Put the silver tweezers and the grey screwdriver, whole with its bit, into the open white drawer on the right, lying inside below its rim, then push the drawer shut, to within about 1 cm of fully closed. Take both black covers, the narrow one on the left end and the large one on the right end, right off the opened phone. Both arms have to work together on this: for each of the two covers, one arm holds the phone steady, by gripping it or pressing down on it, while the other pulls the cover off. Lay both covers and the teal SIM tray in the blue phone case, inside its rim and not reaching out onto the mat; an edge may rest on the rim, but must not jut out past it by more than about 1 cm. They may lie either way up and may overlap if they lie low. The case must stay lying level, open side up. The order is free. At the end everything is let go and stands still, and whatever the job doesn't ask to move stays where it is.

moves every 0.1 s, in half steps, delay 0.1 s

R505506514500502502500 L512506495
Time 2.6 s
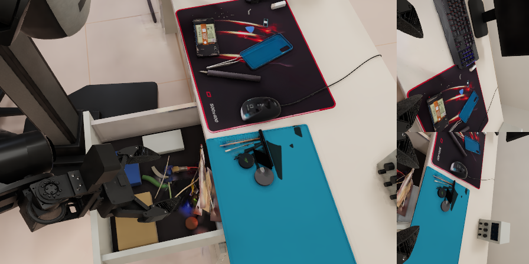C563 R490670309573557538545502411092e378651336 L476671503579559485483498401092e348632484

R510512531500506502500 L525512488500500504500
R520524567500510504491 L556526470501500508494e551536574
R526534592499512508491e472488524 L583532457501502508494e584558590
R534538621499512508484e473486518 L600540443501506510489
R531544630499514512488 L610544439501502510491
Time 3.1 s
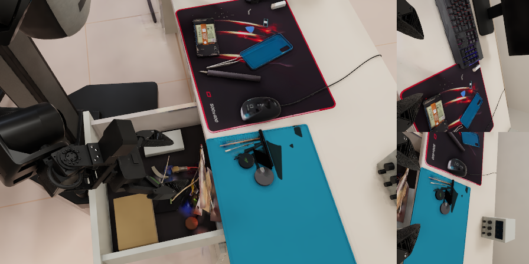C563 R495675321574560529535502406085e377651341 L487678499575565488485499401088e361641495

R535544639501516510485 L619542432501504508489
R541538641501514508489 L619544432499504510492e666566511
R540538645501514508485e540528527 L617548436501502512489
R542536645502514506489e552532538 L616548438501502512492
R540538645502512506485 L615548432499502512489
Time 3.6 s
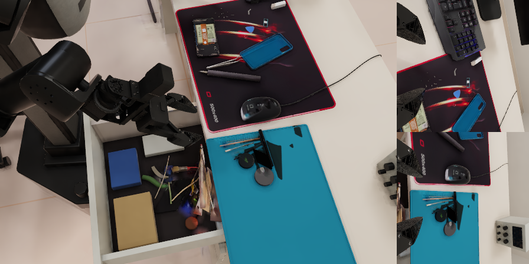C563 R504688351572568513517501401065e381655349 L514691486567574490485499401073e400658499

R541542641501514508489 L613550435501502512492
R541542637501516510485 L613550435501502512489e632492473
R541544633499518510489 L613550435501502514492
R545550641499520512485e600528511 L602548445501502514490
R544556651499520514489e613524516 L594540446501502510493
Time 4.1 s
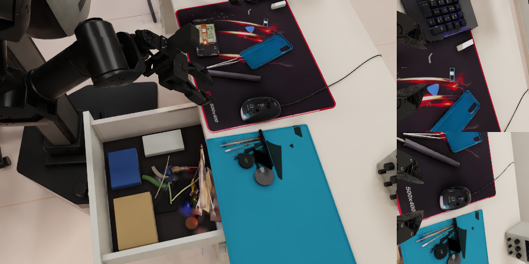C563 R513697380569573502501502400045e397662355 L542705472558581491485499401059e432659492

R540556643497518514486e615518518 L565530462501500508494
R533550631497514512491e609510521 L542520473500500506500
R524530588498508506492 L521510487e527482514
R516518555498504504495 L506502494e512486525
R508508527e530500500 L501502510
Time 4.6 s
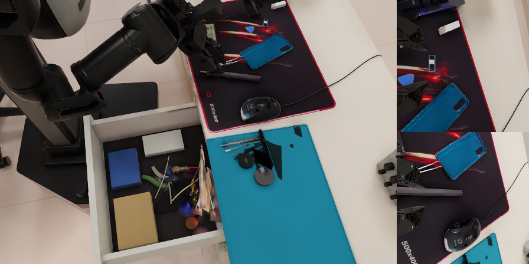C563 R521708407562578492486500401029e418665360 L554710464554584490485498401052e447654488

R505502510e517500493
hold
hold
hold
L508510499
L516520497
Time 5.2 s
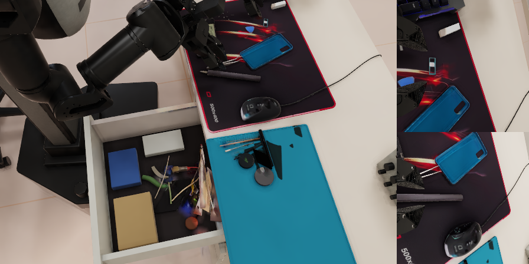C563 R522709410561579491486500401028e422665359 L554711465554584491485499401052e447653489

R506510498e522500473 L524540496502498500500
R512522499e530498464 L530552494502496500500
R522542493 L517548491e518488499
R526554496 L504534494e509492509
R515548493 L500518506
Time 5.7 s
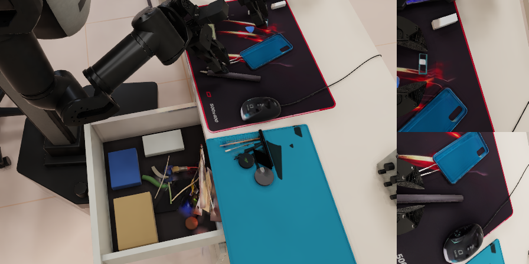C563 R525715410561579492486501401028e426664355 L560720463554584492487499401052e451651488

R504534496e522496475 L498508502
R500516502500500500472e524496472 L498504500500500502460
R502504498498498498473 L496504500500500502460
R502498502500498498481 L496504500500500502460
R500498502500500500485 L494506500500500502464
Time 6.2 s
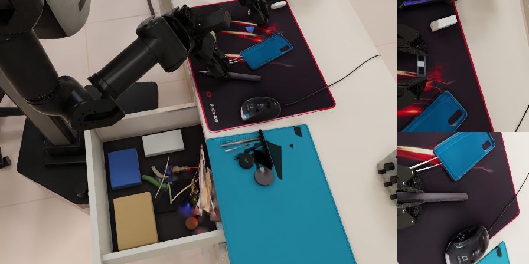C563 R526721409561579491486500401015e430664351 L561720464555583493487499401037e451650489

R500498502500500500485 L494506500500500502464
R500498502500500500485 L494506500500500502463
L494506500
L494506500
L494506500
L494506500
L496506500
L496506500
L494506500
L494506500
L496506500
R502486500 L496490500
R502472500 L494476500
R485446487500494500490 L502452472500510498490
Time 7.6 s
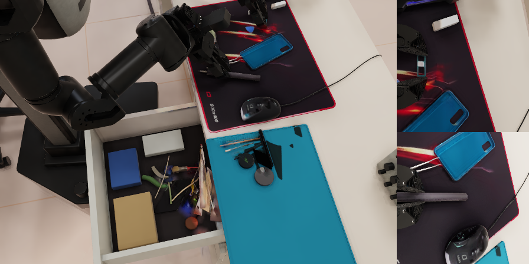C563 R526719409561579491486499401015e429664349 L559720464553585493487499401037e452650489

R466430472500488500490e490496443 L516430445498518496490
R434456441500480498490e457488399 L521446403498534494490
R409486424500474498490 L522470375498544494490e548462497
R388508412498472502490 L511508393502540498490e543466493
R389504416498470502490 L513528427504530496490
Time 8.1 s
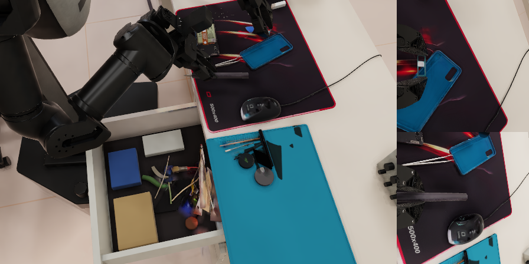C563 R512708398563578502502500400015e421659330 L559713443549584478463497407037e457646488

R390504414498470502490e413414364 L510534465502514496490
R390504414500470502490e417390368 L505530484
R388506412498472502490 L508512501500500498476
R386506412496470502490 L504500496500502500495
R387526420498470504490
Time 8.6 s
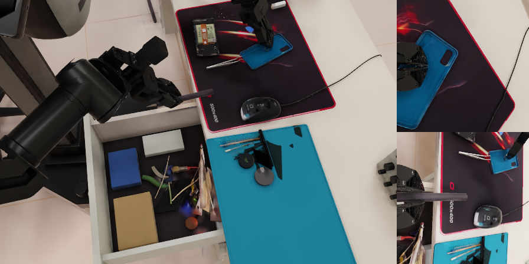C563 R486708378561577518529500404015e404636298 L561720436548584474455498411000e460644486

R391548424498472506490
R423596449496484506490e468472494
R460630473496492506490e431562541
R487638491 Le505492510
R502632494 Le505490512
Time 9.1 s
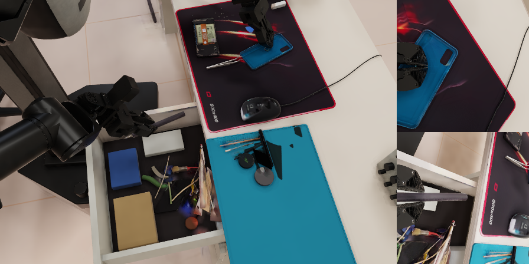C563 R469727366556578527544500410016e398621291 L561720436548584474454498411000e461643486

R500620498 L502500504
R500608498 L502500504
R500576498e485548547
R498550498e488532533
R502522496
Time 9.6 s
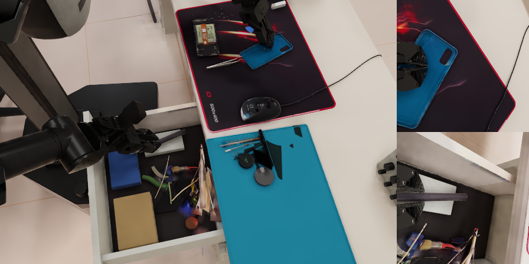C563 R469752366556579527544500410015e392637304 L561720436548584474454499411000e462642487

R502508494
hold
hold
hold
R498500500500500500514 L502484500
R498500500500500500510 L502470500
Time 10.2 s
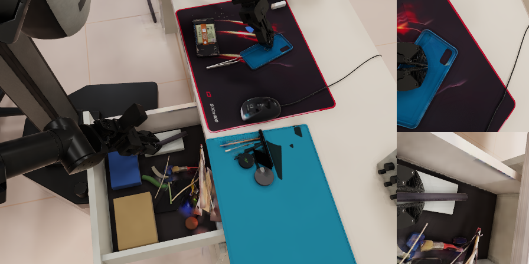C563 R470754366556579527544500410016e392639305 L560720436547584474454499411000e461642488

R498500500500500500509 L486440505498508498500
L473416510496518496500
R498484500 L436442532492538493500
R498468500 L401480545491554491500
R500430500 L375512566496560494500
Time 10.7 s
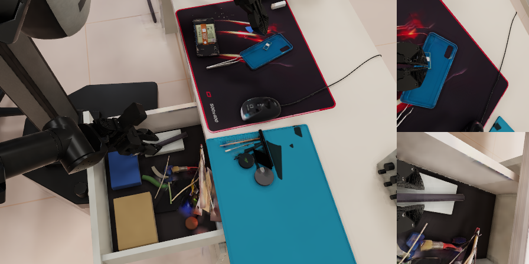C563 R470752366556578527543500410024e392637304 L551707440543582462438497422000e456638503

R498402498 L368514559496562496500
R500376502 L372508556494562496500
R498368502e499418452 L372512558494562496500
R503364508e501420458 L382512554496556496500
R505364510 L390512549496550498500e443474538
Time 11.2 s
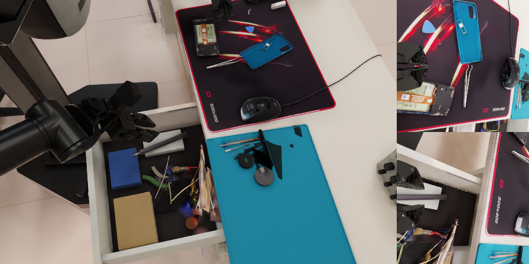C563 R470725366556579526543500410024e393624294 L520709455520577440406498466000e438627530

R537402547500502500500 L424506531496534500500e463488520
R565444581500504500500 L454504523498520500500
R597468607502506496500 L484494505498510498500
R607480613502506496500e550670618 L496496500
R606488615504508496500e567654637 L498496494
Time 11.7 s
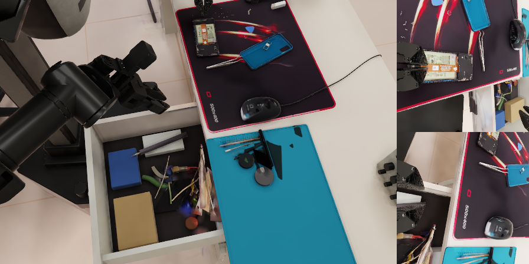C563 R481710380555581522540499408024e400634300 L506711462507576435401499488000e430623535

R607488613504508496500 L500496494
R599494611502506500500 L500496494
R597494611502506500500 L500496494
R589494602502506500500 L500496494
R580498594500506500500 L500496496
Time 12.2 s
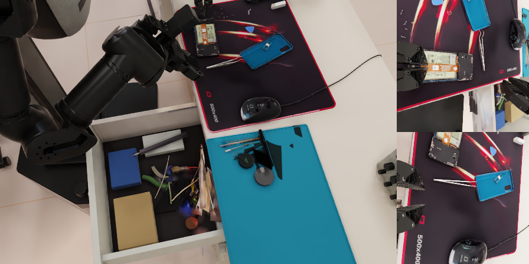C563 R505709407556581519533500406024e418661332 L505711461506576435401499488000e430623535

R558498564 L500496496
R535498544
R517500515
R506500506e514498499
hold
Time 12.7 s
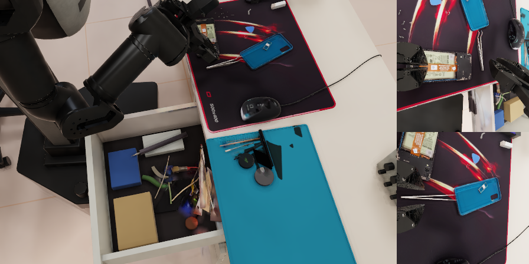C563 R515709419557580518531500405024e429664347 L505710461506576435401499489000e430623535

hold
hold
hold
R508510501
R514522503
R524542506500502500500
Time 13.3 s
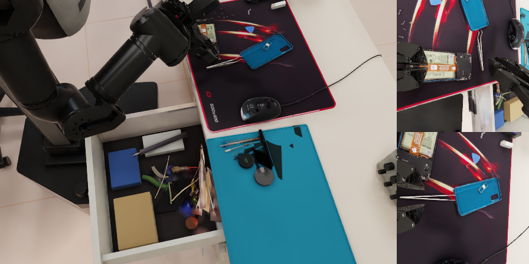C563 R516710419556580518531500405024e430663346 L505710461506576435401499489000e430623535

R529556510
R518548505e527492488
R504534500e523492482
R500518498498500500475
R498508500498500502475
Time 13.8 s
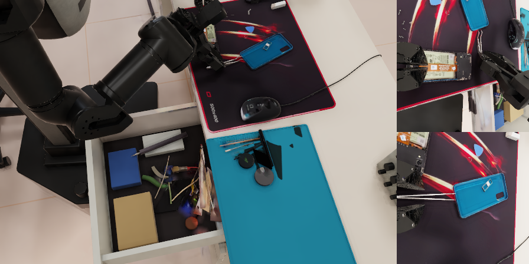C563 R520720420557580518530500405021e435662344 L505710461506576435401499489000e430623535

R500498502500500500483
R502498502e513494489
Re515494485
hold
R498490502
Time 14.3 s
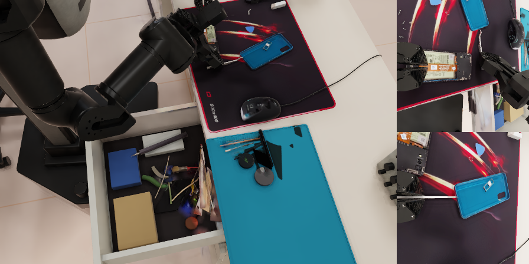C563 R521721420557581517530500405002e436661343 L505710461506576435401499489000e430623535

R498482502
R500460504
R502446502e518494493
R506450504e523492490
R506464500
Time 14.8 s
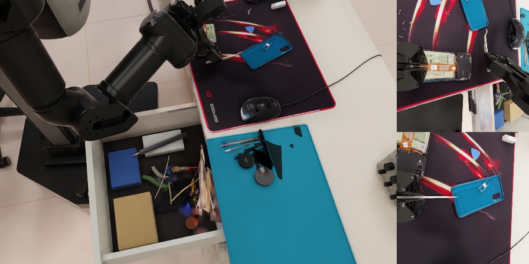C563 R520713420556581517530500404002e437661343 L505710461506576435401499489000e430623535

R500484500
R500494500
hold
hold
R489498489500494500498
R479498479500488500498
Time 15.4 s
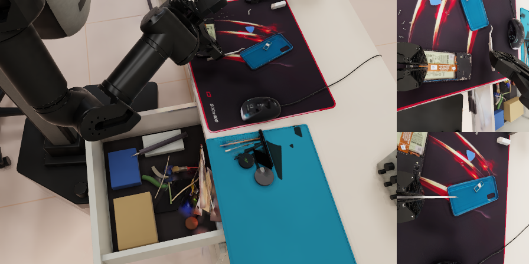C563 R520710420556581518531500405002e438660340 L505710461506576435401499489000e430623535

R455500451500476500498
R434502431500466502498
R420502408498460500498
R412500404498456500498
R407502397498454500498
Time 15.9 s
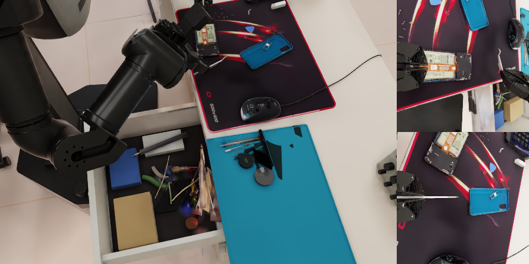C563 R506710406549580533556500417002e434649316 L505710461506576435401499489000e430623535

R407500399498454500498
R401502397496454502498e460348385
R397504399498452502498e470334408
R399506399498454502498
R395510395496454504498
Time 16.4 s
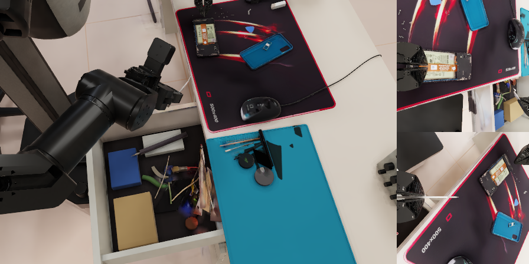C563 R484708382533579552585499448002e426614286 L505710461506576435401499489000e430623535

R395512391496454506498
R395514387494454506498
R397512387494454504498
R399508389496456504498
R405524391496458504498
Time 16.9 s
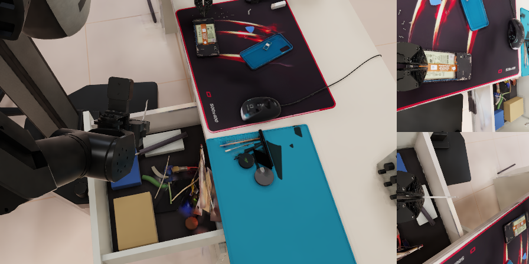C563 R462709361511580560599498485002e433582282 L505710461506576435401499489000e430623535

R413540394496460504498
R441580426498474504499
R467612456498488502499
R489624487
R500626496
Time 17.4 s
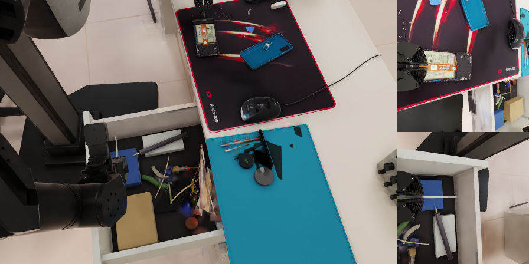C563 R443727340490581558599500516002e428595282 L505710461506576435401499489000e430623535

R508616503
R514602501
R514570499
R510542499e482554527
R506516498e487526513
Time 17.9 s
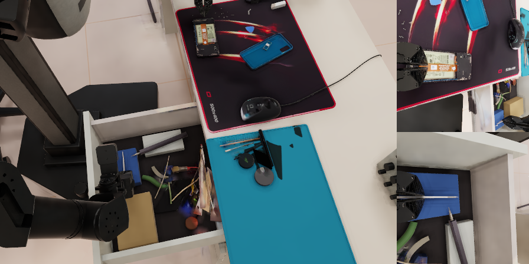C563 R443752340491581558599500516002e416623288 L505710461506576435401499489000e430623535

R504502500
hold
hold
hold
R500496500502500500522
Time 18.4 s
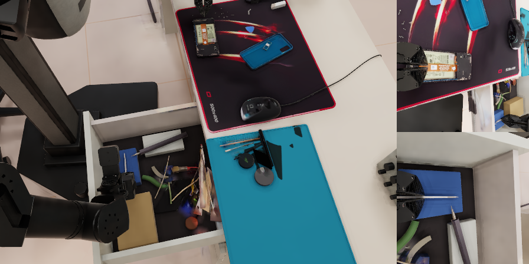C563 R444754340491581558599500515002e414626290 L505710461506576435401499489000e430623535

R500498500502500500522
R500500498500500500518
R502498500500500500507
R502484502
R500470500
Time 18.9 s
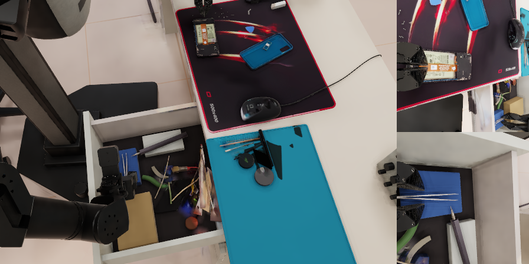C563 R444753340491581558599500515022e415624289 L505710461506576435401499489000e430623535

R498432500
R496404500
R494380502
R490370503
R497370516
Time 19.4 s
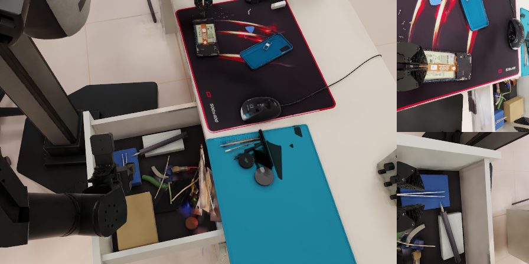C563 R446731340493581559599498513022e423602282 L505710461506576435401499489000e430623535

R502378530
R530418566500498502510
R558456592500500500510e527478510
R574478617504500498515e498536496
R574492617502498500510
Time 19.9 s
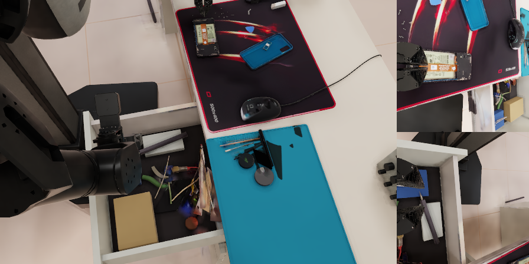C563 R454711353492582557599500514031e437582284 L505710461506576435401499489000e430623535

R568496615504500498514
R557490580506502494510
R566490585506508496506
R582496598500504496509
R589488634506502494508
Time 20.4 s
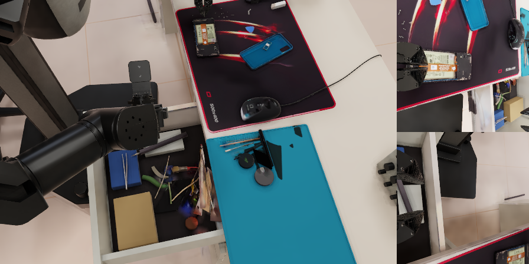C563 R467712374491583556599502513046e420615286 L505710461506576435401499489000e430623535

R590490626504500496513
R586494622504500498510
R586496618502500496514
R582498616502500498510e577572605
R580500616502500498513e579558612
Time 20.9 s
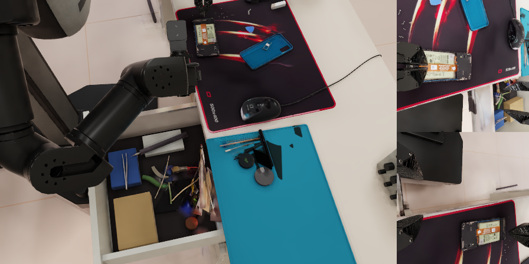C563 R488712404493582557599500512063e433645308 L505710461506576435401499489000e430623535

R580500616500500498509
R573500603500500500512
R568500597500500500509
R550502565498502500508
R533500544
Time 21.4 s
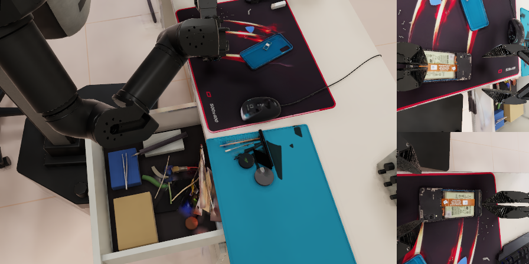C563 R505713429493581558599500512078e450653332 L505710461506576435401499489000e430623535

R517502517
R506500506
hold
hold
R500508506 L503504486
R499518512 L504508470
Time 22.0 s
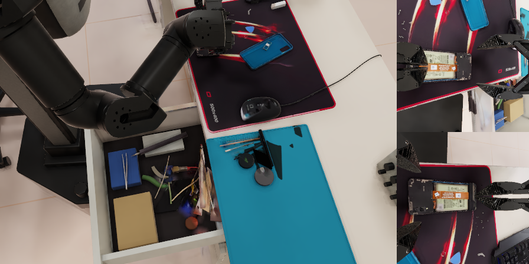C563 R508713433493582557599500511081e454653338 L505710461506576435401499489000e431624534

R495534518 L506516436
R493546518 L508524414
R491542509 L503528428
R494530502 L503528458
R498514500 L503520488
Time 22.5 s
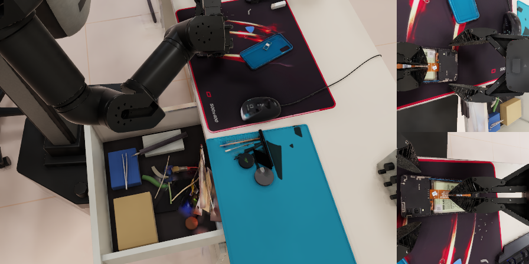C563 R508720436494582557599500511081e453654341 L507716447506576435401499489000e435630529

R496506502 L500508494
R496502504
R496502502
R498502502
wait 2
R498502500 L500506500
L500510500
R500502500500500500491 L500512500
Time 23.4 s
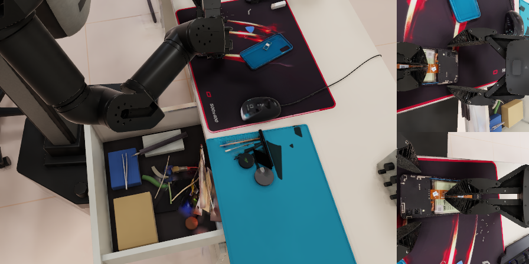C563 R508722436494582557599500511081e453655341 L507718446507576435401499489000e436631528

R500502500500500498491 L498510500
R500500500500500500460 L496508504
R498500500500500500460 L496508504
R502500500500500500460 L496508504
R502500500500500500460 L496508504
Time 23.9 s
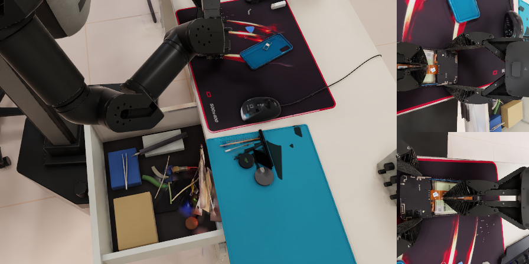C563 R507722436494582557599500511071e452655341 L508718445507575434401499489000e436632527

R502500500500500500460 L496508504
L496508504
L496508504
L496508504
L496508504
L496508504
L496508504
L496508504
L496508504
L496508504
L496508504
R500488500 L496508504
R500476500 L496508504
R510450499500508498490 L496508504
R522434495500516498490 L496508504
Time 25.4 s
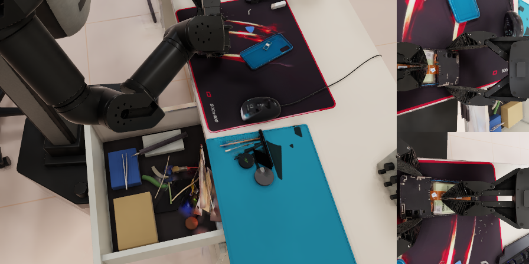C563 R508719436494582557599500510071e452655341 L508718445507575434401499489000e436632527

R551450493502536498490 L496496504
R573478489502554498490 L496482504
R571498487502562502490 L495468516502500500514
R569500489502562502490 L501456522502500498511
R573500487502562500490 L504466534504500498527
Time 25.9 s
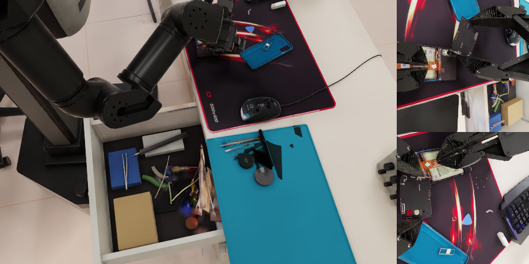C563 R524712433519582554595499469071e450657348 L506715447506576436401498489004e435630529

R573502485504562502490e487508573 L501480540506500500521
R571504485504562502490e499498568 L499492544506500500532
R573502483502562502490 L501492542506500498523
R559516488502550502490 L501492544506500498533
R555530484500542500490 L499492544506500500524
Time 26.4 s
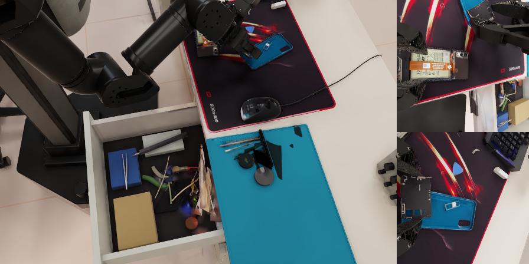C563 R540713430542582540569499428071e449658363 L505713456506579439401498489040e433625533

R529536488500524502490 L499492538506500500529
R506534494500506502490 L502494534504500498519
R500516498e511496479 L502494524502500498517
R498506498e516494473 L503494518502500500509
R505500492 L501494508502500500505
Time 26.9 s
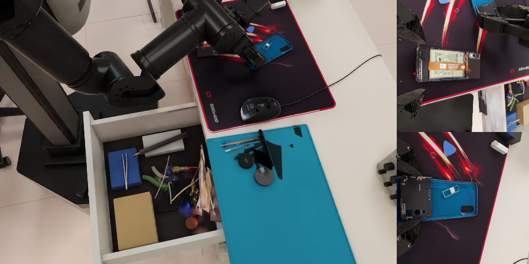C563 R547720429548582532555500416071e453656362 L504713464506582443401499489077e431622535

R502498498 L504494502e494506500
L506494500e494506498
L502494496
L502494498
hold
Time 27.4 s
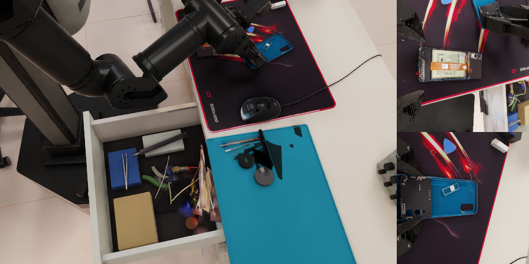C563 R547720428549582531555499416071e455655360 L504712465505582443401499488081e430622535

hold
hold
hold
R500500500500500500514
R500500500500500500509
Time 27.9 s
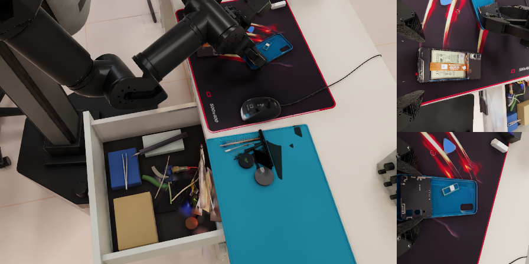C563 R548720428549582531555500416072e455655359 L504712465506582443401499489081e430622535

R500500500500500500508
Re513492483
R500486500e519490479
R506472494
R485452507502486498491
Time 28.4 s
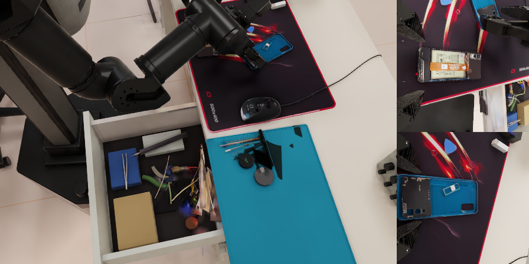C563 R547720428548582531555500416080e456654357 L504712465506582443401499489081e430622535

R465440514504474498491
R443462514504456496475
R424486521506442496479e525464391
R413506512502438496467e527456392
R415506512502436494477
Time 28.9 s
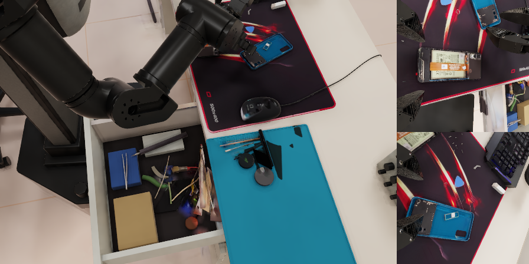C563 R534710432535579550580502441055e460650341 L504712465506582443401499489081e430622535

R413506516504436496468
R413508510502438496477
R421506509502446496474
R427506509504450498483
R449506507502466500483
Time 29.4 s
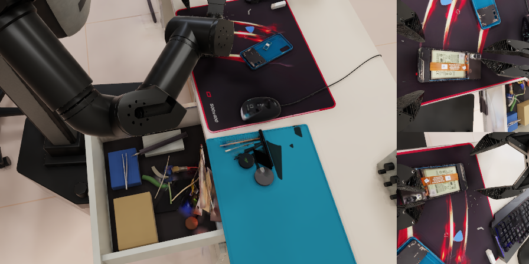C563 R512711436506576565600500492013e465640326 L504712465506582443401499489081e430622535

R474508500500482500491e500498498
R490502501502492500500e496504500
R496502502
hold
hold
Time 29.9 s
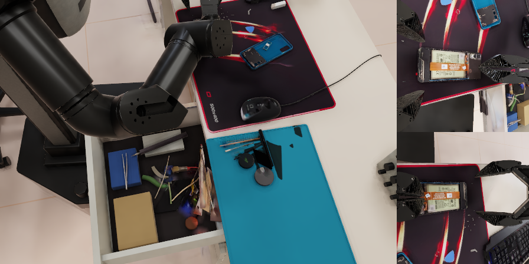C563 R507712437497576565600499506000e465639325 L504712465506582443401499489081e430622535

hold
hold
hold
hold
R499504514 L503510492
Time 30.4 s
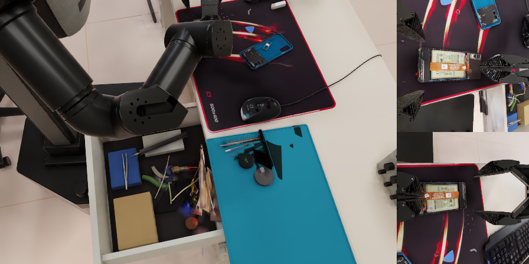C563 R507711437497575566600499505000e466639326 L504712465506582443401499489081e430623535

R498508530 L503518486
R494514564 L503534478
R494522584 L501544478
R495526568 L499540484
R500528536 L499530492
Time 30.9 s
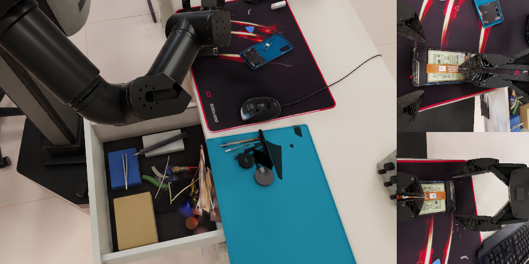C563 R506715450497575566600500505000e467642335 L506718462506582444401499489081e432626533

R503520510 L498516498
R498506506 L498508498
L498502498
hold
L498502498
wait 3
R500506500
R500510500 L500502498
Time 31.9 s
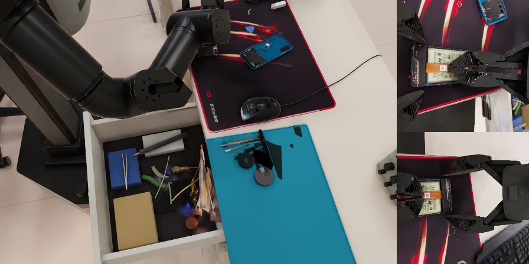C563 R506718452497575566600499505000e467644340 L505721462506582444401499489081e432628531

R500510500 L500502498498500500491
R498508500 L500502500498500500492
R498508498 L500502502500500500460
R498508496 L502500500500500500460
R496506496 L500500500500500500460
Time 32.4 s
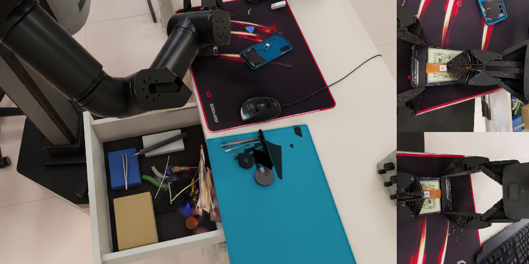C563 R506719453498575567600499505000e467644340 L505721462506582443401499489071e432628531

R496506496 L500500500500500500460
R496506496 L500500500500500500460
R496506496
R496506496
R496506496
R496506496
R496506498
R496506498
R496506496
R496506496
R496506498
R496506498
R496506496 L500486500
R496506496 L500474500
R496506496 L517450491500498500490
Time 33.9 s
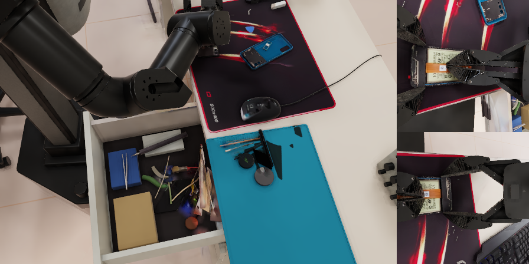C563 R506719453498575567600499505000e467644340 L505720461506582443401499488071e433628531

R498506496 L537432484500494498490
R498490496 L585446462498484496490
R498474496 L614478446498476498490
R482456471500510502500 L627494430498474498490
R471438450500518500500 L629494433498474498490e576548411
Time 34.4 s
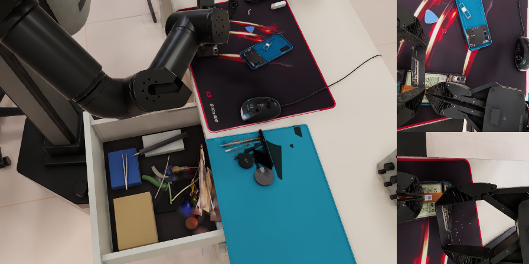C563 R505718451498576565600501503000e466644337 L521712454512582445403498475071e441630525

R445458420500524500500 L629492433498474498490e577540401
R430478407502528500500 L627492430498472498490
R421496392500532502500 L629492435500472498490
R421494394500532502500e376506409 L627492434498474498490
R421494394500532502500e369492415 L604514449498480498490
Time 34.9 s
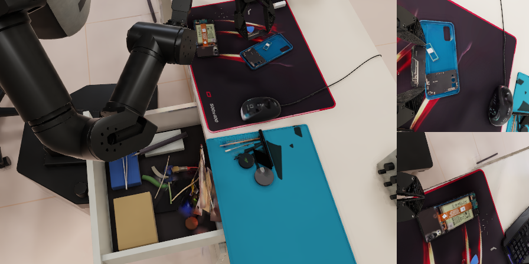C563 R492713430512577562598500481000e451645317 L549713439524583449411499455071e459637503

R421496392500534504500 L579536461498484500490
R423496393500534504500 L539544487500490502490
R425496391500534502500 L512534497
R421500388498532504500 L504518506
R417502386498532504500 L502508502
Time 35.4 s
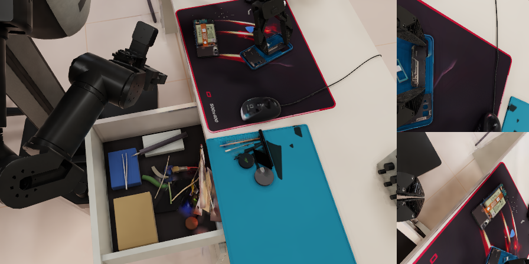C563 R472712400530578554586502449000e421631294 L565720431530582451416499446071e469635483

R417502388498532504500e474362440 L502500500500500500514
R409506386495532508500e517366455 L502498500500500500507
R411506388495532508500 L504496502500500498506
R409510386496530506500 L502496500
R408512384495530508500 L502486502
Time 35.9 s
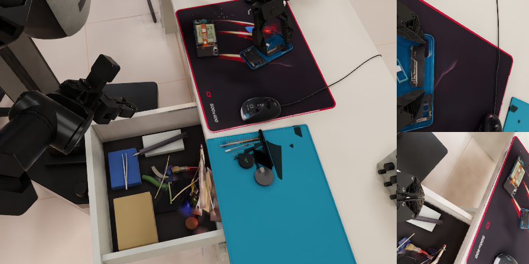C563 R455712372545579542567502425000e421601282 L565720431531582451416499446078e469635483

R406512383495532508500 L500476504
R412508384496532506500 L496442504
R412508384496532506500 L492416505
R418508384496532506500 L464412526500500498505e476492585
R417506386496534504500 L435422546500500498505e455500603
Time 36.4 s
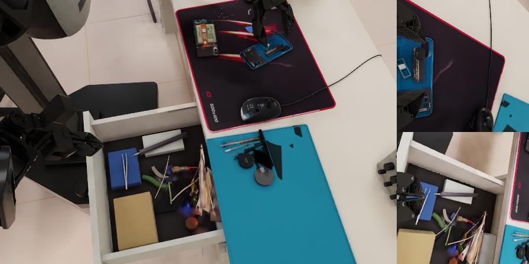C563 R434713342551582525542501409000e425595281 L562708432530582452417498445078e467634491

R427532397496530504500 L413444564502502498508
R432560407498526504500 L404454562500502498506
R470586444498516500500 L412460558500500498508
R492604477498508498500 L422464555500500498506
R520578497500504494500 L447474537498500498505
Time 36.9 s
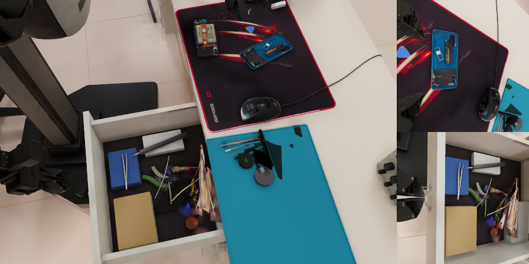C563 R417727322551585513523501403000e408601282 L541696446530582452416499445088e453635513

R522548495498504494500 L468482526
R520520497 L485492511
R518506499 L496496506
R516500499
R514500499
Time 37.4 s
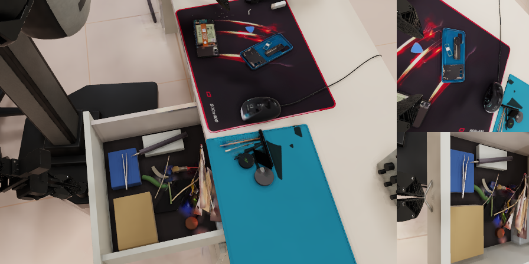C563 R418736322553584512522500402000e399607285 L535693450531582451416499445092e446634519

R514500501
R514498501
R510498501
R506500500
R506500500
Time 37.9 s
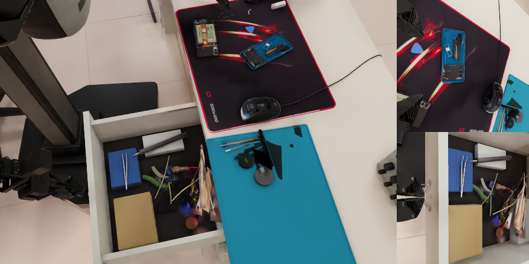C563 R419736322553584511522500402000e399608285 L535693450531582451416499445092e446634520

hold
hold
hold
R514498503
R528498506
R542498509
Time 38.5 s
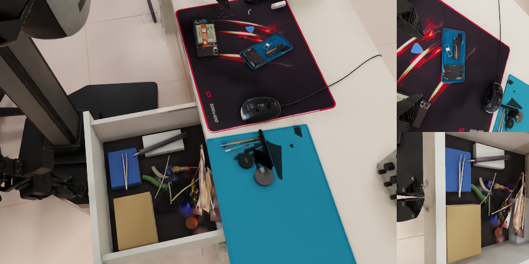C563 R421736322554584511521500402000e400607285 L535693450531582451416499445092e446634520

R547500509
R571498515
R605494521
R632490527502498494500
R644490530503498492500
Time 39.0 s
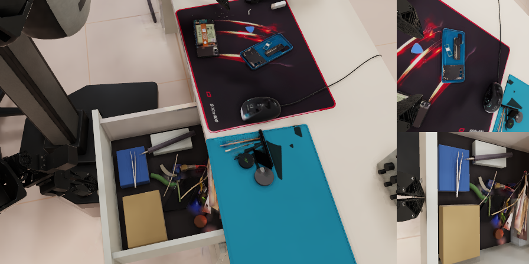C563 R433737325550586511521500402000e407606283 L535693450531582451416499445092e446634520

R642488530503500492500
R634490529502500494500
R630490529
R630490527
R634488527500500494500
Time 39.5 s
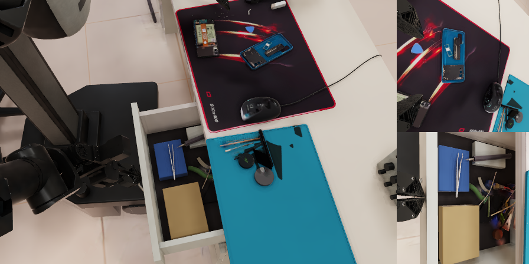C563 R462738331551585512522500402000e414608283 L535693450531582451416499445092e446634520

R636488527501500492500e491544513
R636486529503502492500e489556519
R637486525503502492500
R619486520500502494500
R601486515500502494500
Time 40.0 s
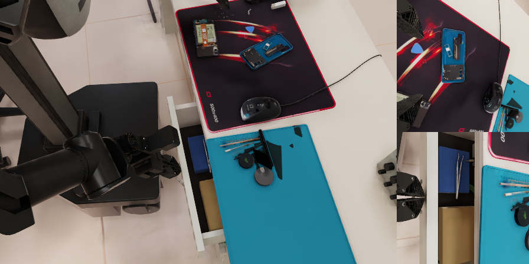C563 R490738337551585512522500403000e414619287 L535693450531582451416499445092e446634520

R572488509
R548494505
R530500504
R522502505
R516500503
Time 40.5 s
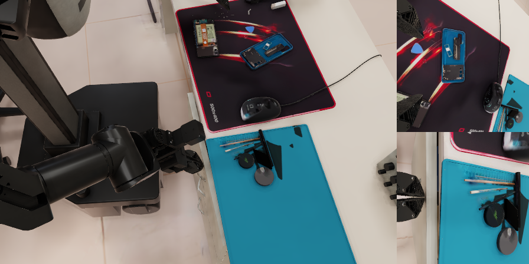C563 R504736340553584512522500402000e417626290 L535693450531582451416499445092e446634520

R510498501
R508496501
R508496499
R508496499
R508494499
R508494501
R508496499
R508496499
R508496501
R508496501
R508494499
R508494499
R494490496
R480484495
R453470489500500500514
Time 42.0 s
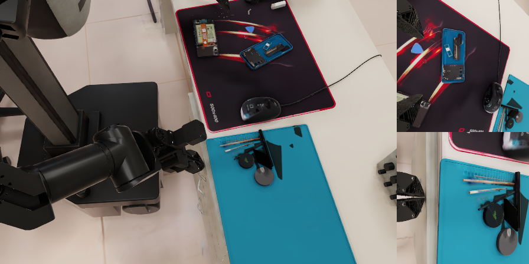C563 R504735340554584512522500402000e418625289 L535693450531582451416499445092e446634520

R425464487500498502512
R423470489498498506530
R436474494499498508523
R454468495500498506536
R456470493498498506526
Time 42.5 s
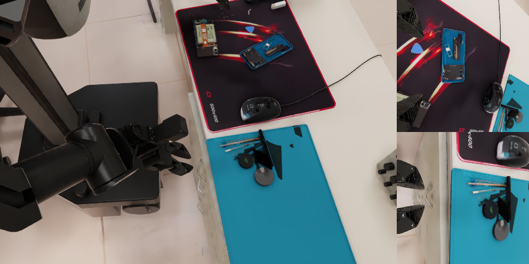C563 R495724337556582512521500402030e420608283 L535693450531582451416499445092e446634520

R456472497498498506537
R456472495498498506526
R454476495499496508533e577426511
R454480493499496508522e565436514
R460490493497498508520
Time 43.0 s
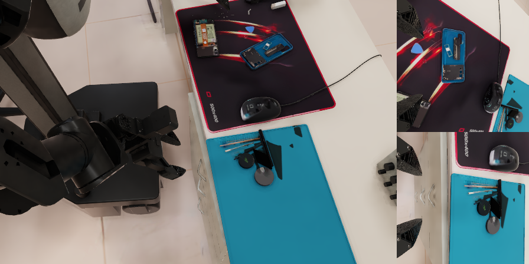C563 R491713337556582513521501402077e435590282 L535693450531582451416499445092e446634520

R466498494497500508511
R480502497498500504506
R484506495
R484508497
R484508497
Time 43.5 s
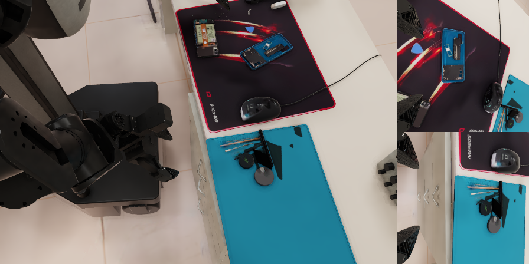C563 R488711336555583512522500402092e439585284 L535693450531582451416499445092e446634520

R484508497
R486508497
R488508497
R492504497
R496502498
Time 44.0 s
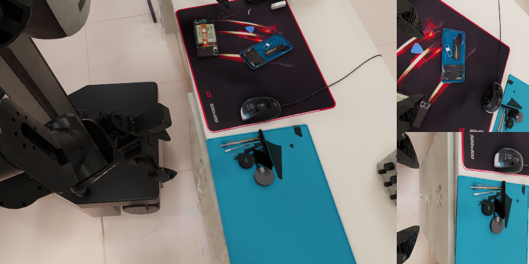C563 R487712336554583512522500402092e439585284 L535693450531582451416499445092e446634520

hold
hold
hold
hold
hold
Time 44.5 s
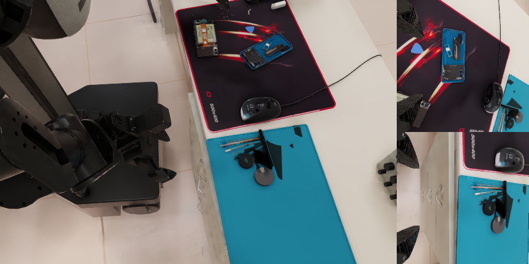C563 R486712336554584512522500402092e439585284 L535693450531582451416499445092e446634520

hold
hold
hold
hold
hold
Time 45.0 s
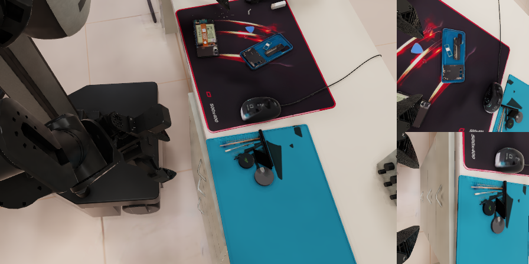C563 R486712336554584512522500402092e439585284 L535693450531582451416499445092e446634520

hold
hold
hold
hold
hold
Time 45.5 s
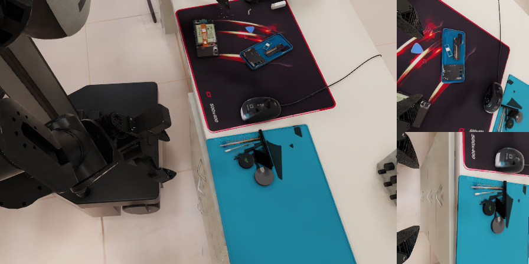C563 R486712336554584512522500402092e439585284 L535693450531582451416499445092e446634520

done
